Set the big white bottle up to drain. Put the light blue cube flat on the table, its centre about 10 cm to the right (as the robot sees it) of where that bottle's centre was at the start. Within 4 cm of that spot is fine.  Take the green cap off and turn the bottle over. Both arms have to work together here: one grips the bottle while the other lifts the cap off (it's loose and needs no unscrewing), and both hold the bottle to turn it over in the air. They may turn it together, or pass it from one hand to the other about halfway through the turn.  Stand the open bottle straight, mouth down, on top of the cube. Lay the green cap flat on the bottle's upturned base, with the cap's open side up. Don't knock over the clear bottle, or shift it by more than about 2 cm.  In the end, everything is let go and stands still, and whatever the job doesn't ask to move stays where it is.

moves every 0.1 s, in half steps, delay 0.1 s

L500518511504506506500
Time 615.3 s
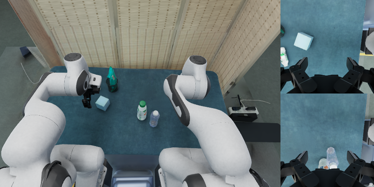C557 R560705367499600499493499400085e556620249 L436709368502600495496495400085e431620254

L501536522507512510500
L508574545510524522500
L515608561510534531500
L530634576508542536500
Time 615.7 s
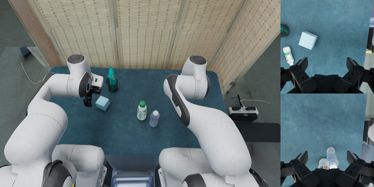C557 R560705367499600499493499400085e556620249 L436714374494600503489503401085e432618259

L541648586505542539500
L546652588503538538500
L546652588502534536500
L535640579500528529500
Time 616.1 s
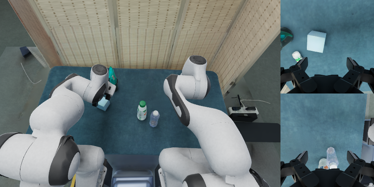C557 R560705367499600499493499400085e556620249 L441731384477597511470504405085e435614275

L523626571498522523500
L512602558497516516500
L503584547499512513500
L500560535501508507500
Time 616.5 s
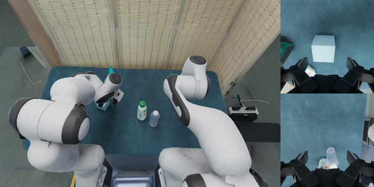C557 R560705367499600499493499400085e556620249 L445748392466593516458500409085e438613298

L498544523502504505500
L500526515
L500516511
L500510509
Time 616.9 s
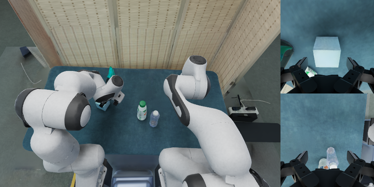C557 R560705367499600499493499400085e556620249 L445754395464592517456499410085e437615307

L501508507
L499510506
L500510504
L500510504
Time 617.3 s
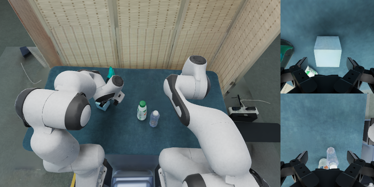C557 R560705367499600499493499400085e556620249 L445754396464592517456500410085e437615308

L501510503
L501508503
L501504503
hold
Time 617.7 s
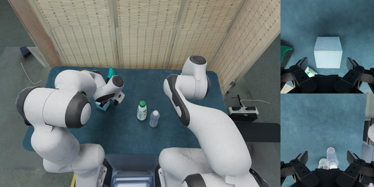C557 R560705367499600499493499400085e556620249 L445755396464592517456499410085e437615309

hold
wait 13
L492502499
L485508500
L480516500
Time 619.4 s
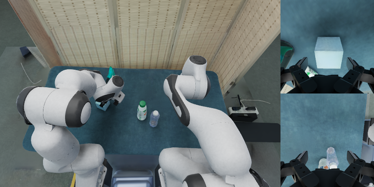C557 R560705367499600499493499400085e556620249 L445755396464592517455499410085e437615310

L479526502
L483530499
L487534499
L493530497
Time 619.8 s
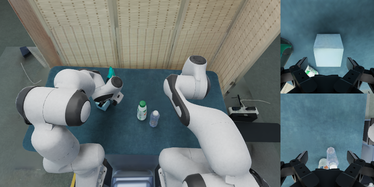C557 R560705367499600499493499400085e556620249 L442756397463591519455500411085e436616311

L496524498
L497518501
L497516501
L497514503
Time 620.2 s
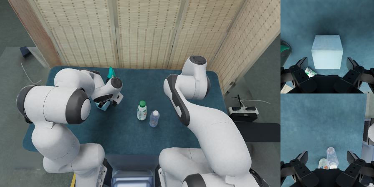C557 R560705367499600499493499400085e556620249 L442758397463591518455500411085e436616312

L497514501
L497514501
L499510502
L501506503
L502502505
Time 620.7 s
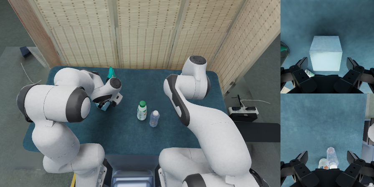C557 R560705367499600499493499400085e556620249 L441760396464592517456499410085e435616314

L504498506
L503496503
hold
hold
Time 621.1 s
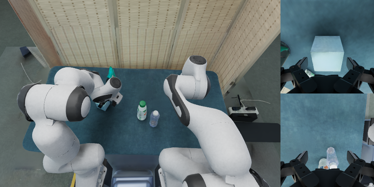C557 R560705367499600499493499400085e556620249 L441760397464592517456500410085e435617314

hold
hold
hold
hold
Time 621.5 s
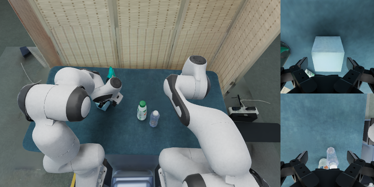C557 R560705367499600499493499400085e556620249 L441760397464592517456500410085e435617315

hold
L494508499
L490518502
L488528503
L489538506
L490542509
L493544512
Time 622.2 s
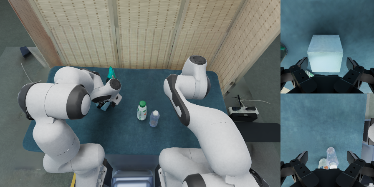C557 R560705367499600499493499400085e556620249 L439762397462591518456499410085e434618317

L496540514
L499534513
L502522510
L505514509
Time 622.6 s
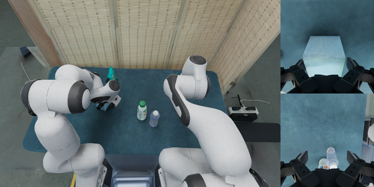C557 R560705367499600499493499400085e556620249 L437768398462591517456498410085e433620322

L505506509
L506504507
L506504507
L507504505
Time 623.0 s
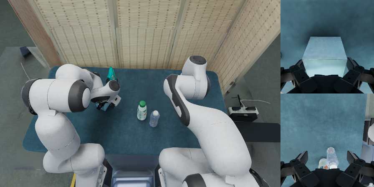C557 R560705367499600499493499400085e556620249 L437768398463591517456498410085e433620323

L505504504501500498460
L503504503501500498460
L501502503501500498460
L499502502500500500460
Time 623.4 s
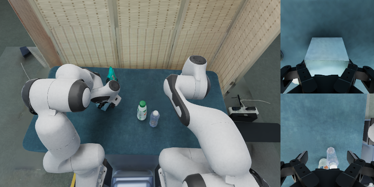C557 R560705367499600499493499400085e556620249 L438768399463591517456499410067e433620323

L500502500498500499460
L500502500498500499460
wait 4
L503478499
L504456500498498499490
L527412503500488500490
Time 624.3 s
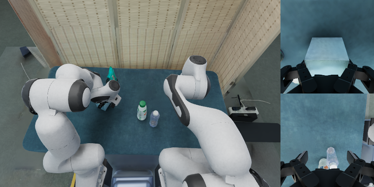C557 R560705367499600499493499400085e556620249 L438768399464592517456500410066e433620323

L550370507501478503490
L575338504502470505490
L594322500503466508490
L611326492502462505490
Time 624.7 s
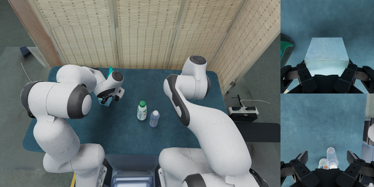C557 R560705367499600499493499400085e556620249 L447752403463592511471500404066e437617315

L620340485500458504490
L628360482499452502490
L635376481499446502490
L648394478497442501490
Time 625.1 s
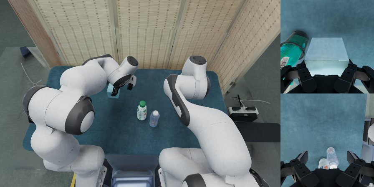C557 R560705367499600499493499400085e556620249 L466729403460591504493501400066e441615308

L657410475496440498490
L669430474495438498490
L676442473493436497490
L682460469492434499490
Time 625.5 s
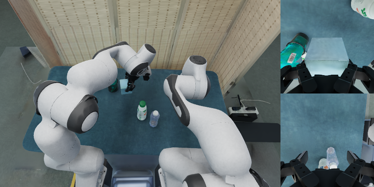C557 R560705367499600499493499400085e556620249 L486717401460592495519503402066e445618313

L687470467492432499490
L688490460492430499490
L689504454492428499490
L678532448492426499490
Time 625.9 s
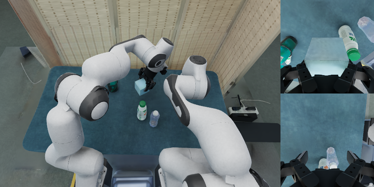C557 R560705367499600499493499400085e556620249 L512715398466592482552502414066e453625327

L667552444492426499490
L635584442492432499490
L606608442494436499490
L565626446496446500490
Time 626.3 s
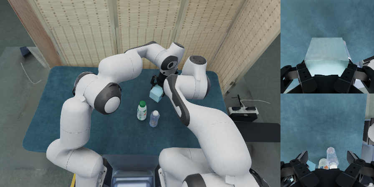C557 R560705367499600499493499400085e556620249 L535727391476592469579501439066e462636337

L531636446496454500490
L497624446496466500490
L477610448498474499490
L472578455498484499490
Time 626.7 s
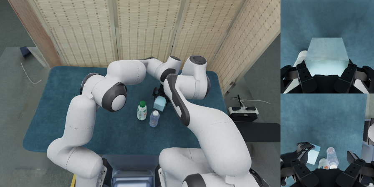C557 R560705367499600499493499400085e556620249 L541752387483592464591500458066e466643342

L474550460500488500490
L484522467498492499490
L493508471498494499490
L500502476
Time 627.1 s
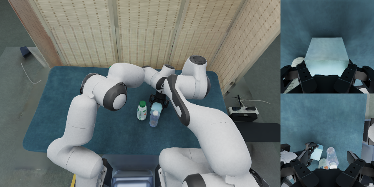C557 R560705367499600499493499400085e556620249 L536765384485592463593500463066e466645344

L505502478
L505502478
L507504479
L506496481
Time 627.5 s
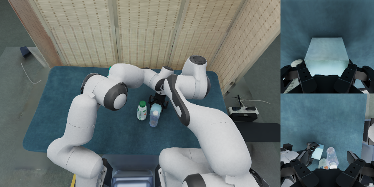C557 R560705367499600499493499400085e556620249 L536768384485591462593500463066e466646344

L506494481
L506494481
L506494481
L506494481
L506494481
L504494480501498498518
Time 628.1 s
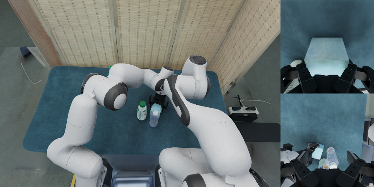C557 R560705367499600499493499400085e556620249 L536768384485591462593500464066e466646345

L504494482501498498518
L504494482500498500518
L504492482500500500512
L500486489
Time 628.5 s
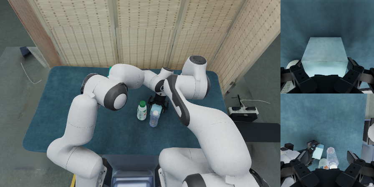C557 R560705367499600499493499400085e556620249 L537770382486591462593499464084e466646344

L499482497
L497482503
L494486504
L495492502
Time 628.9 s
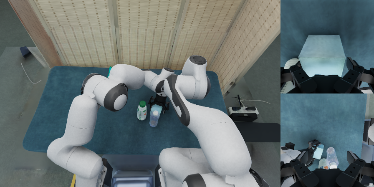C557 R560705367499600499493499400085e556620249 L537768381486592462593499464085e466645343

L496498498
L497502497
L499502497
hold
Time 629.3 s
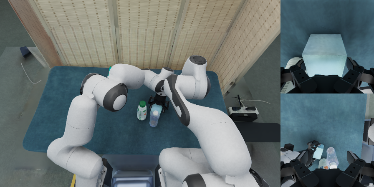C557 R560705367499600499493499400085e556620249 L536767382486592463593500464085e466644343

hold
hold
hold
L507480510
L509458519
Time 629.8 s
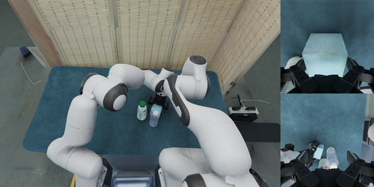C557 R560705367499600499493499400085e556620249 L536767381486592462593500464085e466643343

L512430532501502498500
L515410541505504498500
L505390544523518488500
L492378542537530481500
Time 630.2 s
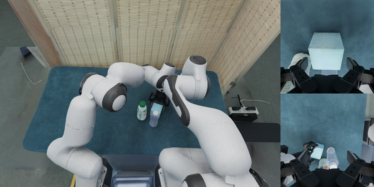C557 R560705367499600499493499400085e556620249 L537759385486592464593500464085e465641340

L470374537551542474500
L447376531559548469500
L420386522565552467500
L404398514563552467500
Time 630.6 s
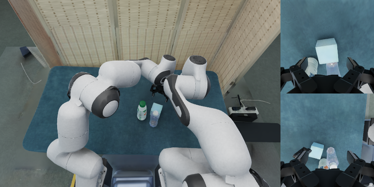C557 R560705367499600499493499400085e556620249 L538737393500600490584495445085e457627325

L394416502560552463500
L392428492557552460500
L397446485551548459500
L413466484539534471500
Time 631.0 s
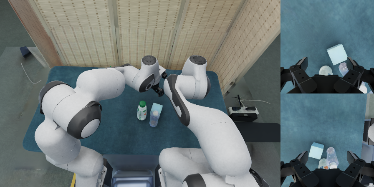C557 R560705367499600499493499400085e556620249 L526724395525596515566494425085e446616305

L422474483535530476500
L444480488528524482500
L452482490525526478500
L457488488522524479500
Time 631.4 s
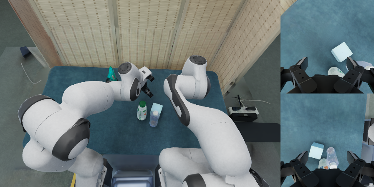C557 R560705367499600499493499400085e556620249 L517721394539589523556496417085e441613292

L453490488524528476500
L455490487523524477500
L448496484523528473500
L455496482519524478500
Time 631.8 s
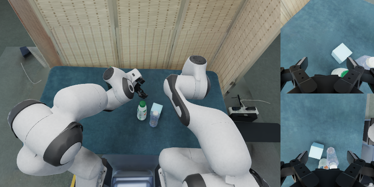C557 R560705367499600499493499400085e556620249 L511719393555580525546497411085e436612289

L444498478521532468500
L439508471521536457500
L430518465523542447500
L427538461521542443500
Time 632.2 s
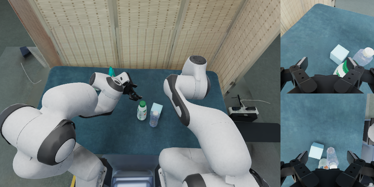C557 R560705367499600499493499400085e556620249 L503720390576561520527497404085e430612289

L430554460519542443500
L448584464513540445500
L464612469508540447500
L487640475502538455500
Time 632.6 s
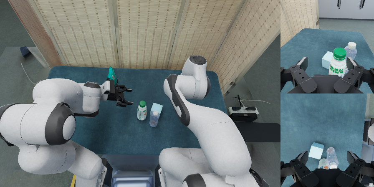C557 R560705367499600499493499400085e556620249 L494723382594534508508500400085e429614298

L506656481499536462500
L518648488497532472500
L525630493496526479500
L523596497498520486500
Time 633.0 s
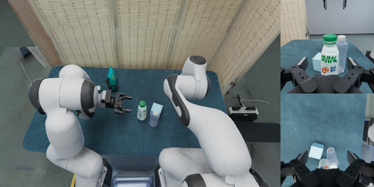C557 R560705367499600499493499400085e556620249 L494739378599513494493501400085e439623327

L520566500498514490500
L511536500498508495500
L506518501
L503510499
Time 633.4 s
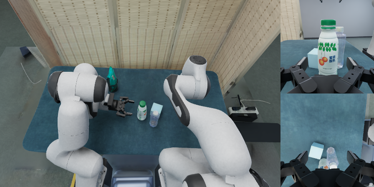C557 R560705367499600499493499400085e556620249 L497748378599508487487501401085e445633340

L501510498
L500510496
L500510496
L500510496
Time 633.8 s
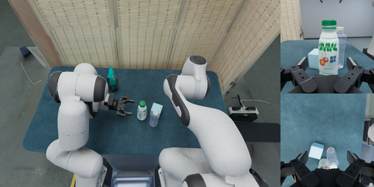C557 R560705367499600499493499400085e556620249 L497748378599508487487501401085e444633341

L500512496
L500512496
L500510496
L499506497
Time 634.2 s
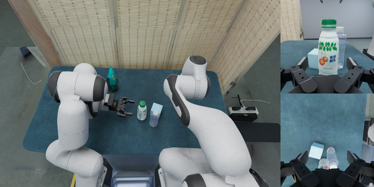C557 R560705367499600499493499400085e556620249 L497749378599507487487500401085e444634342

hold
hold
hold
L497498497
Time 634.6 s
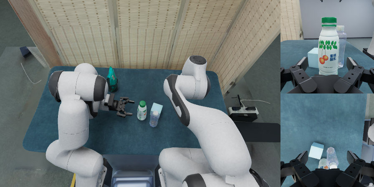C557 R560705367499600499493499400085e556620249 L497750378599507487487500401085e444634342

L498498495
L498498495
L499498497
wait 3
L514492498
L529486493
L555486489
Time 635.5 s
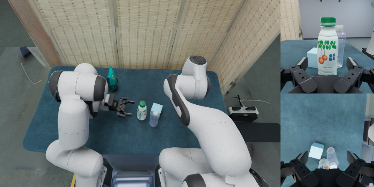C557 R560705367499600499493499400085e556620249 L497750377599507486486500401085e444634342

L577486488
L587490490
L591494492499494502500
R489502504495496507500 L570496494498492504500
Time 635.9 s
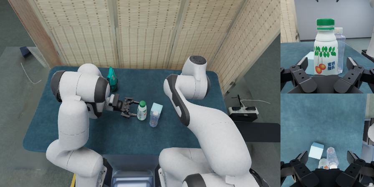C557 R560705367499600499493499400085e556620249 L506748375598506483483502402085e446634341

R478504506487492514500 L551496498497492503500
R459510515476482529500 L529496504497490503500
R440514526468476543500 L514496508497488503500
R431520542461470555500 L509496510496488505500
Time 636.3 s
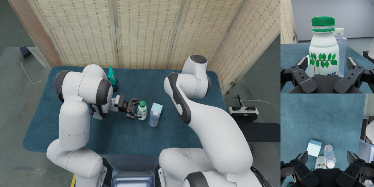C557 R556706366490599493500493400085e558618255 L513748374598506482481502402085e449633340

R429524552458468560500 L507496510496490505500
R432528560457468562500 L508494508497490503500
R435530563459468563500 L508494508497490503500
R436528561460470566500 L507494503497492503460
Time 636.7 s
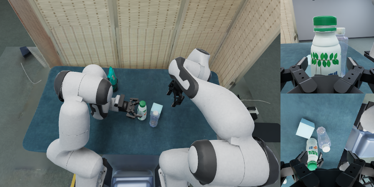C557 R545709371464588471520477405085e561614275 L513748375598507484484502401085e449633340

R438526562464472567500 L507494499497494503460
R440524561467474569500 L506496496497498501460
R442524562471476570500 L503498497497498501460
R442524557473478571500 L500500500500500500460
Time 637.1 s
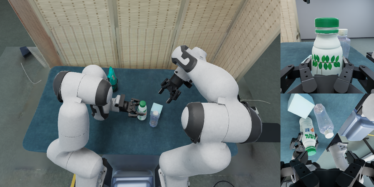C557 R537712376444568453539472412085e560614299 L514748375599507486486500401058e449632338

R445524556474480574500 L499502502500500500460
R446524553476484575500 L499502502500500500460
R449524552477486577500
R450522544478490575500 L498482505
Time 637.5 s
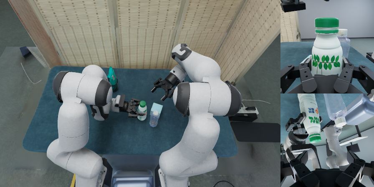C557 R527714381430538439557478421085e559623323 L514748374599508486486500401057e449631338

R449520536480494576500 L497464507
R452514525482496571500 L495450511
R455508513484498565500 L493442512
R455500498488500547500 L488450508
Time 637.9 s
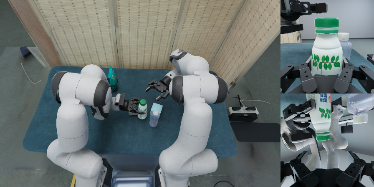C557 R519718383425501434566493425085e559636341 L515743376599507487487500401057e448629335

R453492483493502532500 L486460502
R452486475498502519500 L485478495
R451478467500504511500 L485490494
R458480471501504507500 L486498492
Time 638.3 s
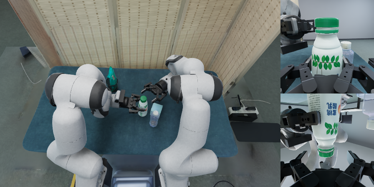C557 R513719381426490433567498426085e559640346 L515738378599507488488500401057e446626331

R464482473503506503500 L485502494
R473488482504508502500 L485502494
R481492489504508502500 L487502494
R487496494502508501500 L487500494
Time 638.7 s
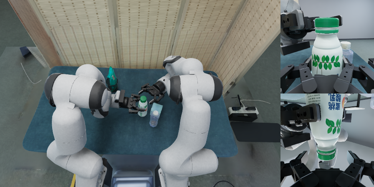C557 R509717377427489433568498427085e558638344 L515738377599507488488500401057e446626331

R488498497501508503500 L489500495
R488498497501508503500 L493498497
R490498498501506503500 L498496499
R493498497 L501496498
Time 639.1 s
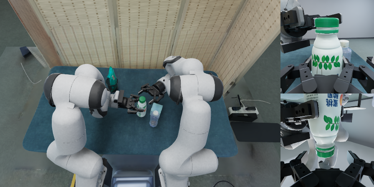C557 R509716377426489434567498426085e558638343 L513739377599508487487500401057e446626331

R495498498 L503496499
R496496498 L503496499
hold
hold
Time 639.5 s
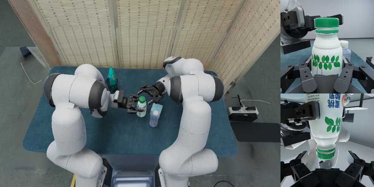C557 R508716377425489435566499425085e558637342 L513738377599508486486500401057e446626331

hold
hold
hold
hold
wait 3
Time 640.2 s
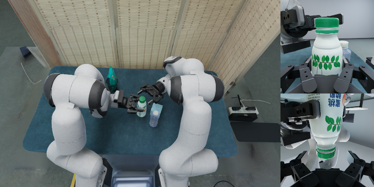C557 R508716377425489435566500425085e558636342 L513738377599508486486500401057e446626331

hold
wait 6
R499502502500500500460
R499502502500500500460
R499502502500500500460
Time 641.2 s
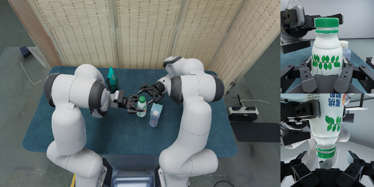C557 R508716377425489435566500425077e558636342 L513738377599508486486500401057e446626331

R499502502500500500460
R499502502500500500460
R499502502500500500460
R503502499500500500463 L500500504
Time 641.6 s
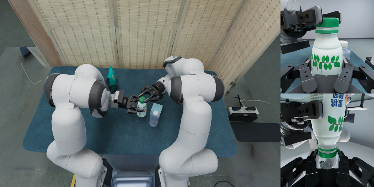C557 R507716377425489435565500424037e558636342 L513738376599508486486500401057e446626331

R503502499500500500463 L500500504
R503492499500500500463 L500500504
R503482499 L500500504
R503472499 L500500504
R503462499 L500500504
R503448499
R502434496
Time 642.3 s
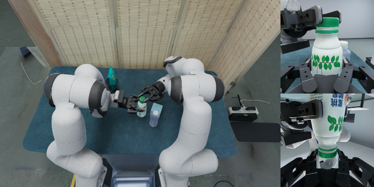C557 R508715377425489435565500424037e558636342 L513738376599508486486500401057e446626331

R502432496
R502438496
R500452496
R500466496
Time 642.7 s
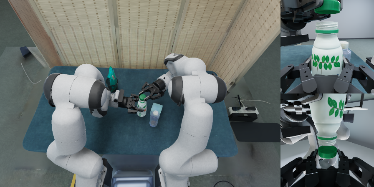C557 R508709377425490434566501425037e558634339 L513737377599508486486500401057e446626331

R498474495
R498478495
R498478495
R498478495
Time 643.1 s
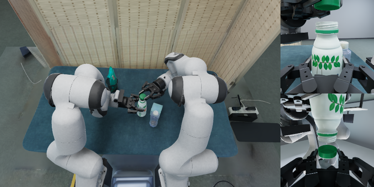C557 R508708377425490434566501425037e558633338 L513737377599508486486500401057e446626331

R498478495
R500482496
R499488497
R501494498
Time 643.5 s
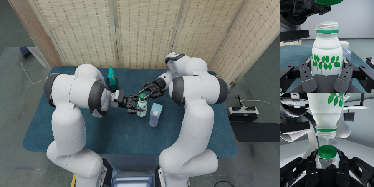C557 R508706377425489435565500424037e559632337 L513738377599508486486500401057e446626331

hold
R499504502
R499506502
R499506502
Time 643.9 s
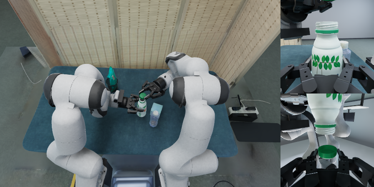C557 R508705376425489435565500424037e559631336 L513738377599508486486500401057e446626331

R498506504
R498506504
R500506504
R500506504
R500506504
R500506504
R500506504
R500504504
R500502504
hold
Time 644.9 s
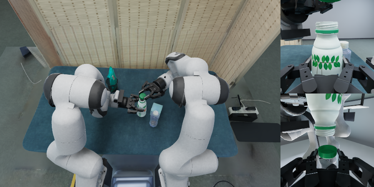C557 R508706376425489435565499424037e559631337 L513738377599508486486500401057e446626331

hold
hold
hold
hold
hold
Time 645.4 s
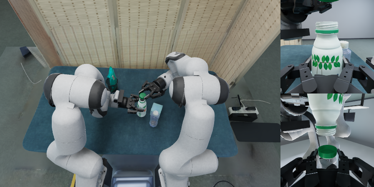C557 R508705377424489435565500424037e559632337 L513738377599508486486500401057e446626331

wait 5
R519500513
R535500529
R553504539476496476490
R565508542450492454490
R568518534426490430490
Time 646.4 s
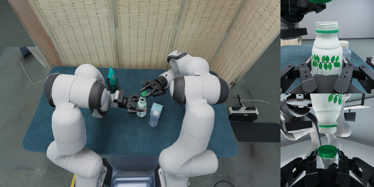C557 R511706381423490437564492424037e560633339 L513738377599508486486500401057e446626331

R566526525412488417490
R561534511404486410490
R556540503399486407490
R550544496398488405490
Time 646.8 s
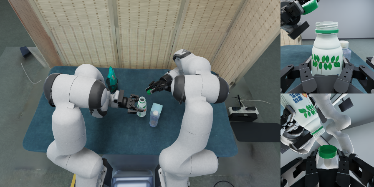C557 R520710387420493440547430446037e562637342 L513738377599508486486500401057e446626331

R548548491398488405490
R544554484397490406490
R542558484395492406490
R539564480395494406490
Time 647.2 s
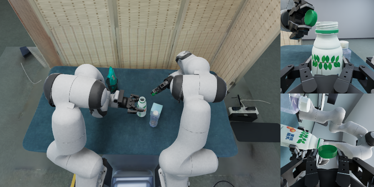C557 R526717387419496441507400496037e561640345 L513738377599508486486500401057e446626331

R538570479396494404490
R535576476396496404490
R533580475396498404490
R528584475397500406490
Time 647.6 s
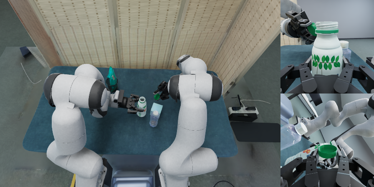C557 R530726386418500443469415544037e560643348 L513738377599508486486500401057e446626331

R527586475398502409490
R524582476407502418490
R519578478417504426490
R514566484438502442490
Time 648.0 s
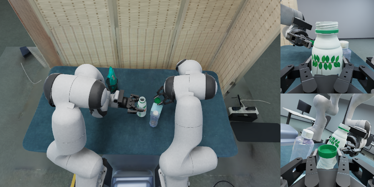C557 R533740384418506443444474579037e556648352 L513738377599508486486500401057e446626331

R511556490456500456490
R507550494475500472490
R507548499488498482490
R505548502494498489490
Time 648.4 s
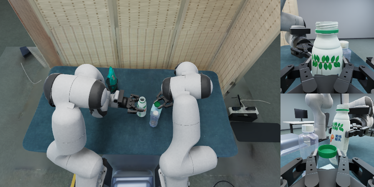C557 R534747382418508443443496582037e555652354 L513738377599508486486500401057e446626331

R505550504497498492490
R504542506499498493490
R501536507
R499520506
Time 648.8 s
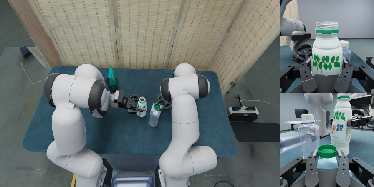C557 R535754382419509442442500581037e554656357 L513738377599508486486500401057e446626331

R499510506
R501502507
R501498507
R501498507
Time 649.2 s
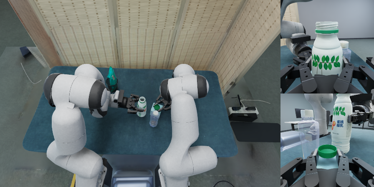C557 R535756382419509442441501581037e554658357 L513738377599508486486500401057e446626331

R501498507
R500498504503502499514
R501498503503502499507
R502496501501500498533
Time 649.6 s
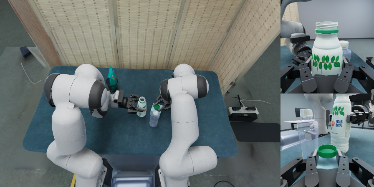C557 R534756383419510442442500581041e554658357 L513738377599508486486500401057e446626331

R503496499501500498528
R501496498501500498523
R499496497500500500511
R496496498
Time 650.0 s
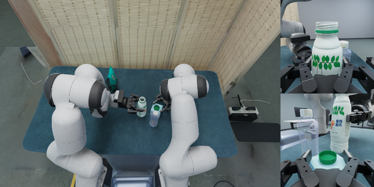C557 R535756383419510442442501581070e554658357 L513738377599508486486500401057e446626331

R496496498
R496496498
R499496497
R501496498
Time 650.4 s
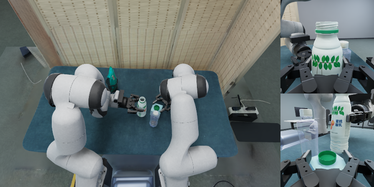C557 R535756383419510442442501581070e554658357 L513738377599508486486500401057e446626331

R501496498
hold
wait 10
R505482504 L500486500
R512462507 L500474500
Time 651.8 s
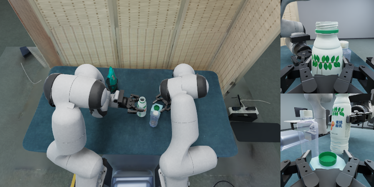C557 R534756382419510442442501581070e554657357 L513738377599508486486500401057e446626331

R515438511505500502515 L498456504493496501490
R518422514508500506515 L498438505486494502490
R513408519529502519515 L493426521453482508490
R508404521548504534500 L489420535424472513490
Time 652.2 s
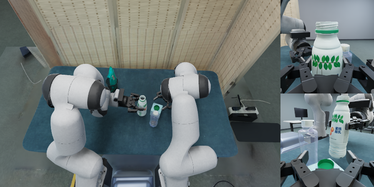C557 R535748385418509443442495582084e555654355 L514735378599507487488496401057e445625329

R502406529569508548500 L485430548404462514490
R498408539580510557500 L483438554394458512490
R492416549588512563500 L487452560388456505490
R488422556594512563500 L490464561385454502490
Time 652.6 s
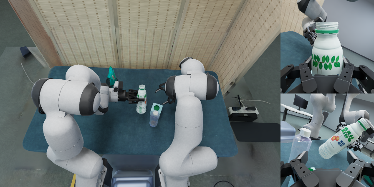C557 R536733390414508449452454574085e559646350 L513726388599510501506451413057e442620321

R486434557598514561500 L493474565388454496490
R484442556600514560500 L496478568390456493490
R483456549592514549500 L500476564402460490490
R482468540584514543500 L503474563413464490490
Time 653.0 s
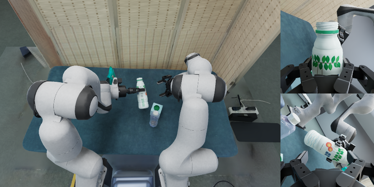C557 R534721399409502460483408535085e563641346 L512723400597514520521409464057e441618317

R481484529567512532500 L504472550431470489490
R479492517553512523500 L504470541445476491490
R483500510536508514500 L501472527461482494490
R485502504525508509500 L501474518471486496490
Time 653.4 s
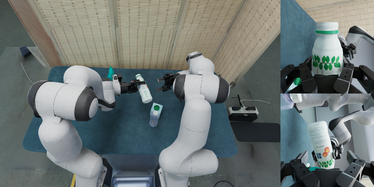C557 R531718402407499464498400508085e565640345 L513721407595516527518402494057e441618316

R490504502515506505500 L498476510481492498490
R494504504508504501500 L498480505489494500490
R496504505 L497482503494496499490
R498506505 L497484503
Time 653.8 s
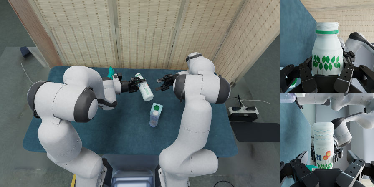C557 R530717402406499465501400500085e565639344 L513720408594517529517401503057e441618315

R498506505 L497484501
R498504504 L497484501
L497486501
L498488499
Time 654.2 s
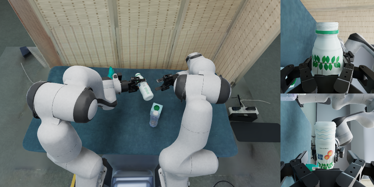C557 R530718403406499466501400499085e565639344 L513719409594517530517402504057e441617315

L499494497
L498500495
L498504495
L498506495
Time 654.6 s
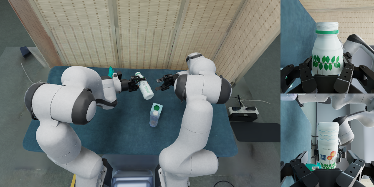C557 R530718403406499467501400499085e566638343 L513718409594518530517402505057e440617314

L498504495
L499502497
hold
hold
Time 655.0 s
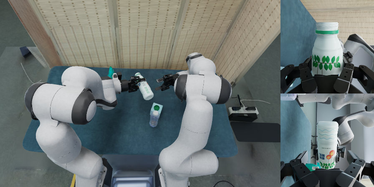C557 R530718403406499467501400499085e566638343 L513718409594518530517402505057e440617314

hold
R483502495
R465500491
R445500482
R427498477
R418496473
R416496472
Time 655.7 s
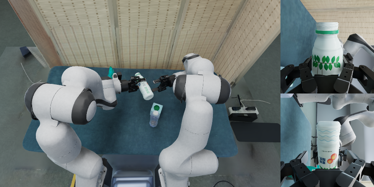C557 R523719401406500466501400500085e564637342 L513718409594518530517402505057e440617313

R430494476
R443494481
R462494488
R475496493
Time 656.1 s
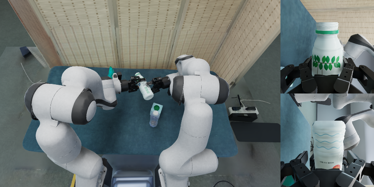C557 R512718397406500465500400500085e560633339 L513718409594518530517402505057e440617313

R487496501
R492498503
R495498507
R495498507
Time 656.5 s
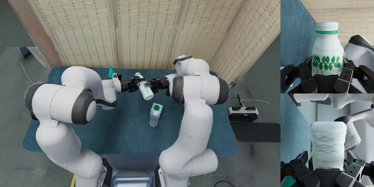C557 R510718395406500465500400500085e559632338 L513718409594518530517402505057e440617313

R495498507
R495498507
R496498505502502501460
R497500503502502501460
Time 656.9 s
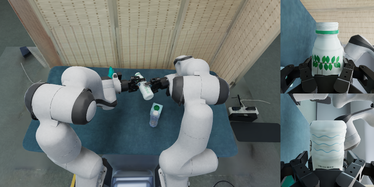C557 R510718396406499466501400500084e559632338 L513718409594518530517402505057e440617313

R499500502500500500460
R501500498500500500460
R503500499500500500460
R503500499500500500460
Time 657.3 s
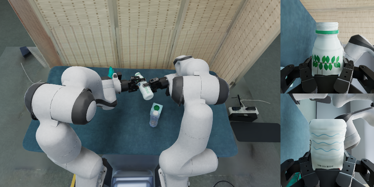C557 R509718396406499466501400499061e559632338 L513718409594518530517402505057e440617313

R503500499500500500460
hold
L500502500500500500528
R501502498 L500502500500500500528
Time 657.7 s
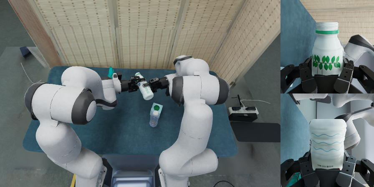C557 R509718396406500467501400499061e559632337 L513718409594517530517402505057e440617313

L498502499499500502528
L498502499499500502520
R518504508 L477498492499500502507
R535506515 L457494483
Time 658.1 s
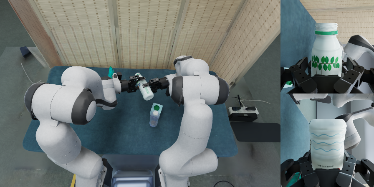C557 R510718396406500467501400499061e559632337 L513718409594517530517402505085e440617313

R553508519495496498490 L442490477507508505500
R567510521486490496490 L432484470512516507500
R573506513470480489490 L448486475527534514500
R575504504453470482490 L466490483541550520500
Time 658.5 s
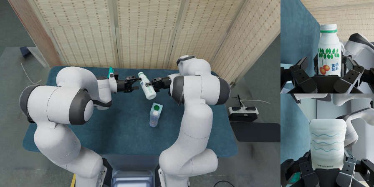C557 R515718398405500468499400501061e560633338 L506717406595519525520402500084e438616312

R567500497443464475490 L491502491552562521500
R561496490440460472490 L507510505557568521500
R554494482440458467490 L522528514558572517500
R551490479442458463490 L531544520559576515500
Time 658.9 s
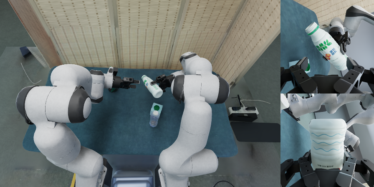C557 R524716396411500455485405529061e562637342 L504714402596526499524411462084e437617315

R548488475442460459490 L537556521559578511500
R545484472442460457490 L543560521560580509500
R542482468445462456490 L551562518559582504500
R538482464447462452490 L556562516559584500500
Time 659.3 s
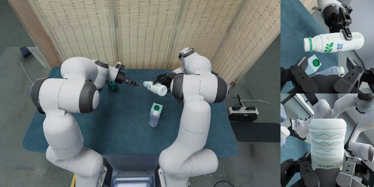C557 R528712392418500443466418547061e562638344 L508719402591534475509427433084e441622325

R534482463450460450490 L560562513558586493500
R533478460451460448490 L560564513557586490500
R531474459452462446490 L559568511555588485500
R531472459454462445490 L560570509554588482500
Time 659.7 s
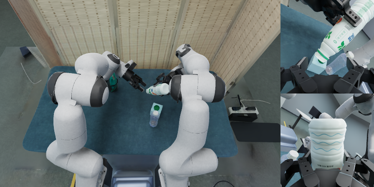C557 R531708385430501429440445558061e559638344 L517727401574544448468455416084e448631337

R533468460458464442490 L559572504551590479500
R534466458460464441490 L561574501550590476500
R532464462466466443490 L555570498541582477500
R531464465471470448490 L550568496536574477500
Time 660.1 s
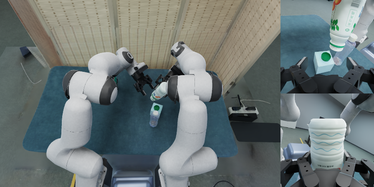C557 R534704379441502419423470556061e557638343 L524734399555551434434479428084e454639344

R529470474478474455490 L537558495528560482500
R529476480482478461490 L527550494522550486500
R527482488487484470490 L515538496515536491500
R526486492489486475490 L509528500510526493500
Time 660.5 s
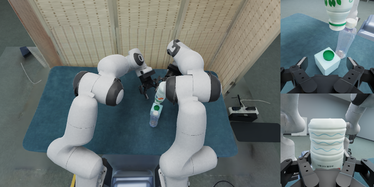C557 R535700375449503414414490550061e554636341 L530742396540556428414496449084e460646348

R524490495493490482490e487506505 L503520503506516496500
R521492498494490484490e487506505 L501514507504510500500
R520494500495490487490 L501512507502508501500
R517498501496490489490 L501510507502506501500
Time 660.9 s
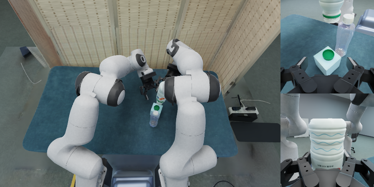C557 R536699374451503413413496549061e553635341 L530743395537557427411500455084e461648349

R517498501496492489490 L501510507
R519498502495492491490 L501512507
R516498503497494492490 L504510506
R511500505496496494490 L505508504
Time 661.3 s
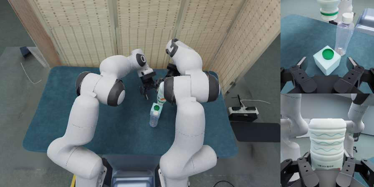C557 R537698374453504412412498547061e553636341 L530744395536558426410501457084e461648349

R507502505 L503506503
R502504505
R501506503
R501504503
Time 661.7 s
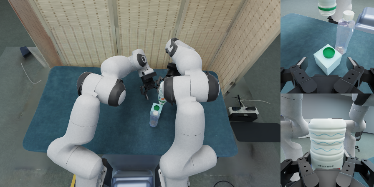C557 R538698374454504411411501546061e552636341 L531745396535558426409501458084e462650350

L499496497
hold
hold
hold
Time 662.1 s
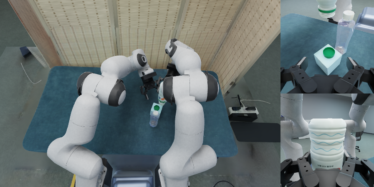C557 R538699374454504411411501546061e552637342 L531745396535558426409501458084e462650350

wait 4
R497498497
R497498497
R497498497
R497498497
R497498497
R497498497
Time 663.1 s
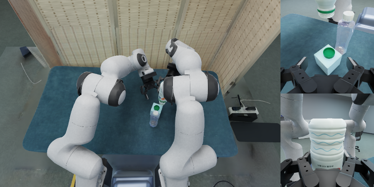C557 R539699375454504411411501546061e552637342 L531745396535558426409501458084e462650350

R497498497
hold
hold
hold
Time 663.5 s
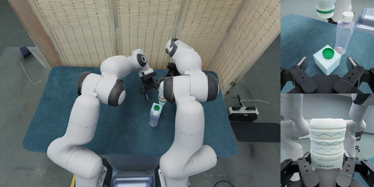C557 R538698375454504411411501546061e553637342 L530745395535557426409500458084e462650350

hold
hold
hold
hold
hold
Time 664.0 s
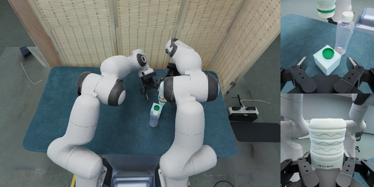C557 R538698374454503411411501546061e553636342 L530745395535557426409500458084e462649350

hold
hold
L506516485502500501485
L512532468500500500485
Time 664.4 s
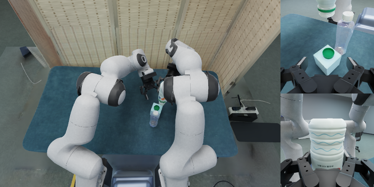C557 R538698374454503411411501546061e553636342 L531745396535558426409501458084e462649350

L521550443500500500487
R499504502 L525560428
L528552427
L527538433
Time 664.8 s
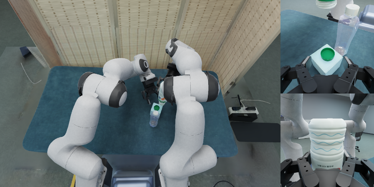C557 R538698374454504411411501546061e553636342 L533754387533559426409498458070e464649348

L522518451499498493500
L519506467499498493500
L514496484500496491500
L512494492500496491500
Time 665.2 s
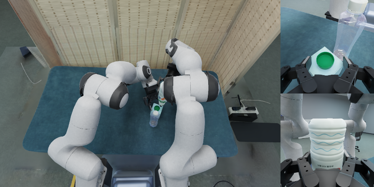C557 R538698374454504411411501546061e553636342 L535757381531560426409497459070e465647346

L511496496498496490500
L512496497498496490500
L513496499498496490500
L513496499498496490500
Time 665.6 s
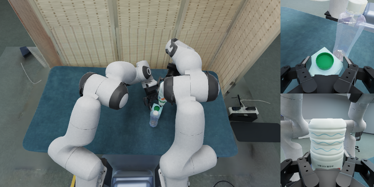C557 R538698374454504411411501546061e553636342 L535757381531560426409497459070e465647346

L511496500499498493460
L506496501498498495460
L504498502499500497460
L502498501499500497460
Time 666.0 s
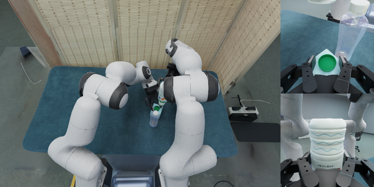C557 R538698374454504411411501546061e553636342 L537757381534558426409500458045e465647346

L497500501500500500463
L497500501500500500462
L497500501500500500462
hold
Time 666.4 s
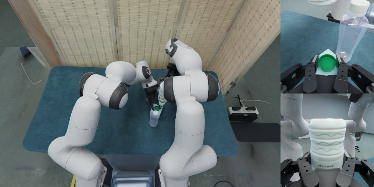C557 R538698374454504411411501546061e553636342 L537757381535558426409500458038e465647346

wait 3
L496480509
L491460520
L471450561
L451444601
R498510504 L432432625499498502490
R497520507e484514512 L420428633499494506490
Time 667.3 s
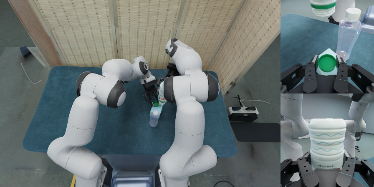C557 R538699374454504411411501546061e552637342 L533749388538557427410503456038e462646347

R494538513e479526523 L418406606498488510490
R492554518 L425384576497482512490
R490566524 L437362538497478512490
R488572527 L448338510499476513490
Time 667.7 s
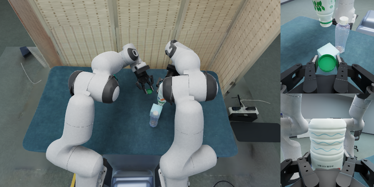C557 R537703375453504412412500547061e552638344 L521734404545556430414504448038e454644349

R491574531 L467324481498472510490
R492576534 L481318459497468507490
R493580532501494498490 L508340438495466507490
R493586530501494498490 L527364424496464505490
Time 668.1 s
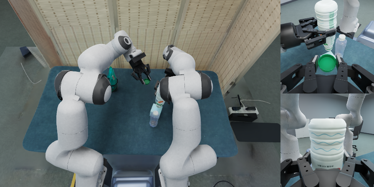C557 R536715378452503412412500548061e550645349 L517705404553558438423503436038e447631337

R493576525501494498490 L547416422496468505490
R497564521 L563458427496474505490
R499544517 L568494430496482505490
R502528516 L568514434496490505490
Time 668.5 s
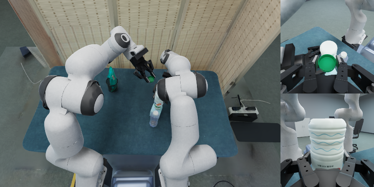C557 R535725379453503412412500547061e549651353 L523693395560558445431503428038e445622324

R502518514 L563526441496492505490
R502514514 L560532448496494505490
R501516513 L550536456496494505490
R501518512e486522511 L540538463496494505490
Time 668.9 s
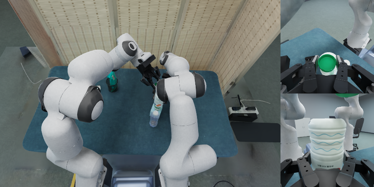C557 R535727379453503412412500547061e548653354 L533698386561558446432503427038e446620319

R501516512 L528532475497494503490
R501516512 L520524485497496503490
R501512512 L511510494
R503510512 L509502500
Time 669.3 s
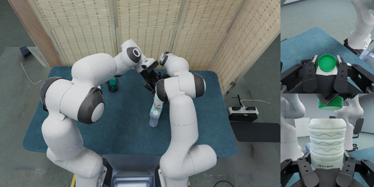C557 R535729379453503412412500547061e548654355 L537703382560558445433501426038e447620318

R501510512 L510498502
R501510512 L510498502
R502510510 L510498502
R503510508 L510498502
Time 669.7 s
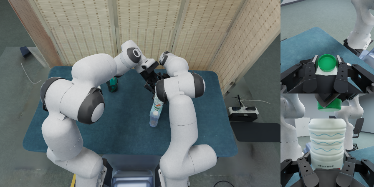C557 R535729380454504411411500546061e548654355 L537703382560558445433501426038e447620318

R502508505 L508498501
R503508503 L505498502
R503508503 L503498503
R502508501 L500498504
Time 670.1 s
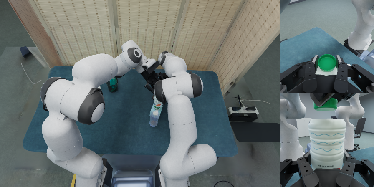C557 R535729381455503411411501545061e547656355 L538703381561558446433501426038e447620318

R502508501 L500498504
R502508501 L500498504
R502508501
R502508501
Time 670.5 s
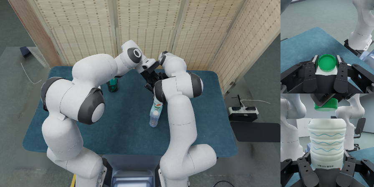C557 R535729381455503411411501545061e547656356 L538703382561558446434500425038e447620318

R502508501
R502508501
R502508501
R502508501
R502508501
R502508501
R502508501 L498508499
R502508501 L497514501
R502508501 L496518500
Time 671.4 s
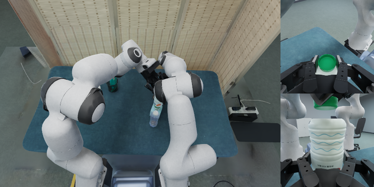C557 R535729381455503411411501545061e547656356 L538703382561558446434500425038e447620318

R502508501 L496522500
R502508501 L496522500
R502508501 L496522500
R502508501 L496518500
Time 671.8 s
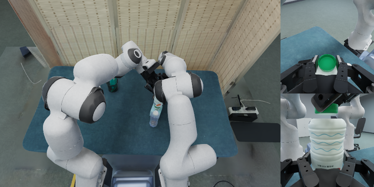C557 R535729381455503411411501545061e547656356 L538706382560558445434498425038e448620320

R502508501 L496514500
R502508501 L496510500
R502508501 L496506500
R502508501 L496506498
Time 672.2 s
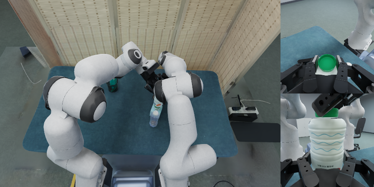C557 R535729381455503411411501545061e547656356 L538707382560558445434498425038e448621320

R502508501 L496506498
R502508501 L495504496501500498514
R502508501 L495502496501500498507
R502508501503502499514 L495502496500498500521
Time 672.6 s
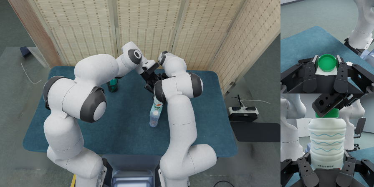C557 R535729381455503411411501545061e547656356 L538707382561558445433500426043e448621320

R502508501503502499508 L497502497500498500515
R502508501503502499524 L497500497500500500511
R500506500503502499520 L496498498
R506500511500502500514 L490472507500500500527
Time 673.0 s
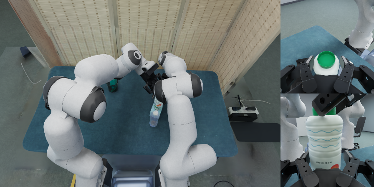C557 R535731381455505411411501545081e547657356 L537708382561558446433500425058e448620320

R513490525 L483448514500500500527
R526486546 L457436538500500500525
R534482561 L431430557499500502512
R536480562 L424442563
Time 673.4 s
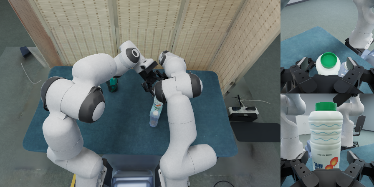C557 R536732385455506411411500545085e548659357 L535704385562557447434502425085e447620319

R532482556 L425458561498502505500
R525484542494500499500 L445474541499504508500
R516484529492500499500 L464486528499506508500
R507482518492500499500 L480496515499508508500
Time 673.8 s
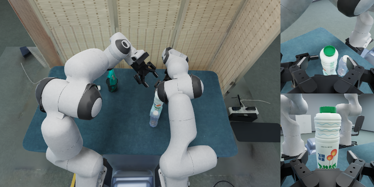C557 R541732392454506411411498546085e552666361 L524696393565556449436503423085e444620320

R502478510495500498500 L490502509499508508500
R502476505495500498500 L491504505498508510500
R501474503495500498500e504498500 L491506505498508510500
R501474503494502499500 L491504505498508510500
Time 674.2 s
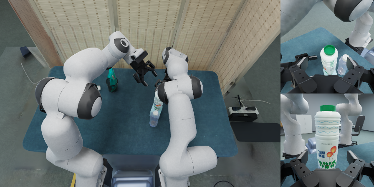C557 R541732394455506411411498545085e552669362 L524696394565556449436503423085e444620321

R502476501495502498500 L493504506499508508500
R502482501 L497502507497506507500
R504486502 L499502508498502505500
R502490501 L500500504
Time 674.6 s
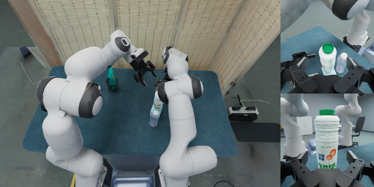C557 R541730394455505411411500545085e553669362 L523696394562558446433502425085e444621322

R502492501
R500496500
R498496499 L500498496
R496496498 L500498496
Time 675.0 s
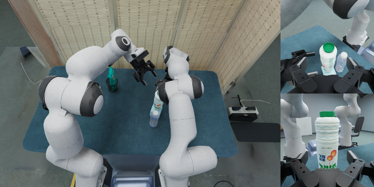C557 R542730394454504411411501546085e553669362 L523696395561558446433500425085e445621323

R496496498 L500498496
R496498498 L499498497
L497498497
L497498497
R497502497 L497498497
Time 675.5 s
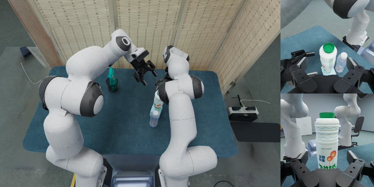C557 R542729394454505411411500546085e553668362 L523696395561558446433500425085e445621323

R497502497
R497502497
R497502497
L499500497
L499502497
L499504497
L499504497
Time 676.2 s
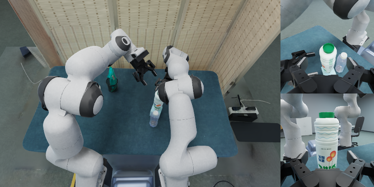C557 R541729394454504411411501546085e553668361 L523696395561558446433500425085e444621323

hold
hold
hold
hold
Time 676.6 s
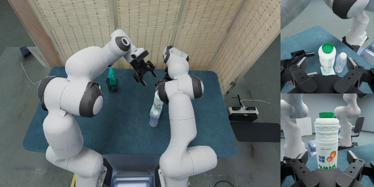C557 R541729394454504411411501546085e553668361 L523696394561558446434500425085e444621322

hold
hold
hold
hold
hold
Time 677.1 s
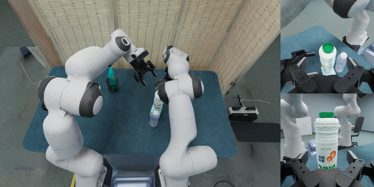C557 R541729394454505411411501546085e553668361 L523696394561558446434500425085e444621322

hold
hold
hold
hold
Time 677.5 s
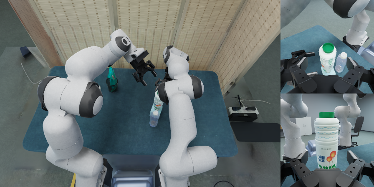C557 R541729394454505411411501546085e553668361 L523696394561558446434500425085e444621322

hold
hold
hold
hold
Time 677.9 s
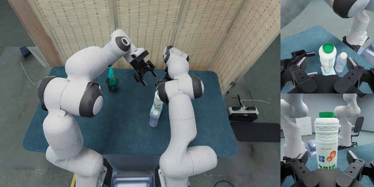C557 R541729394454505411411501546085e553668361 L523696394561558446434500425085e444621322

hold
hold
hold
hold
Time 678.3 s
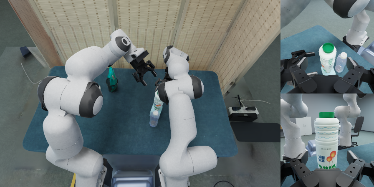C557 R541729394454505411411501546085e553668361 L523696394561558446434500425085e444621322

done
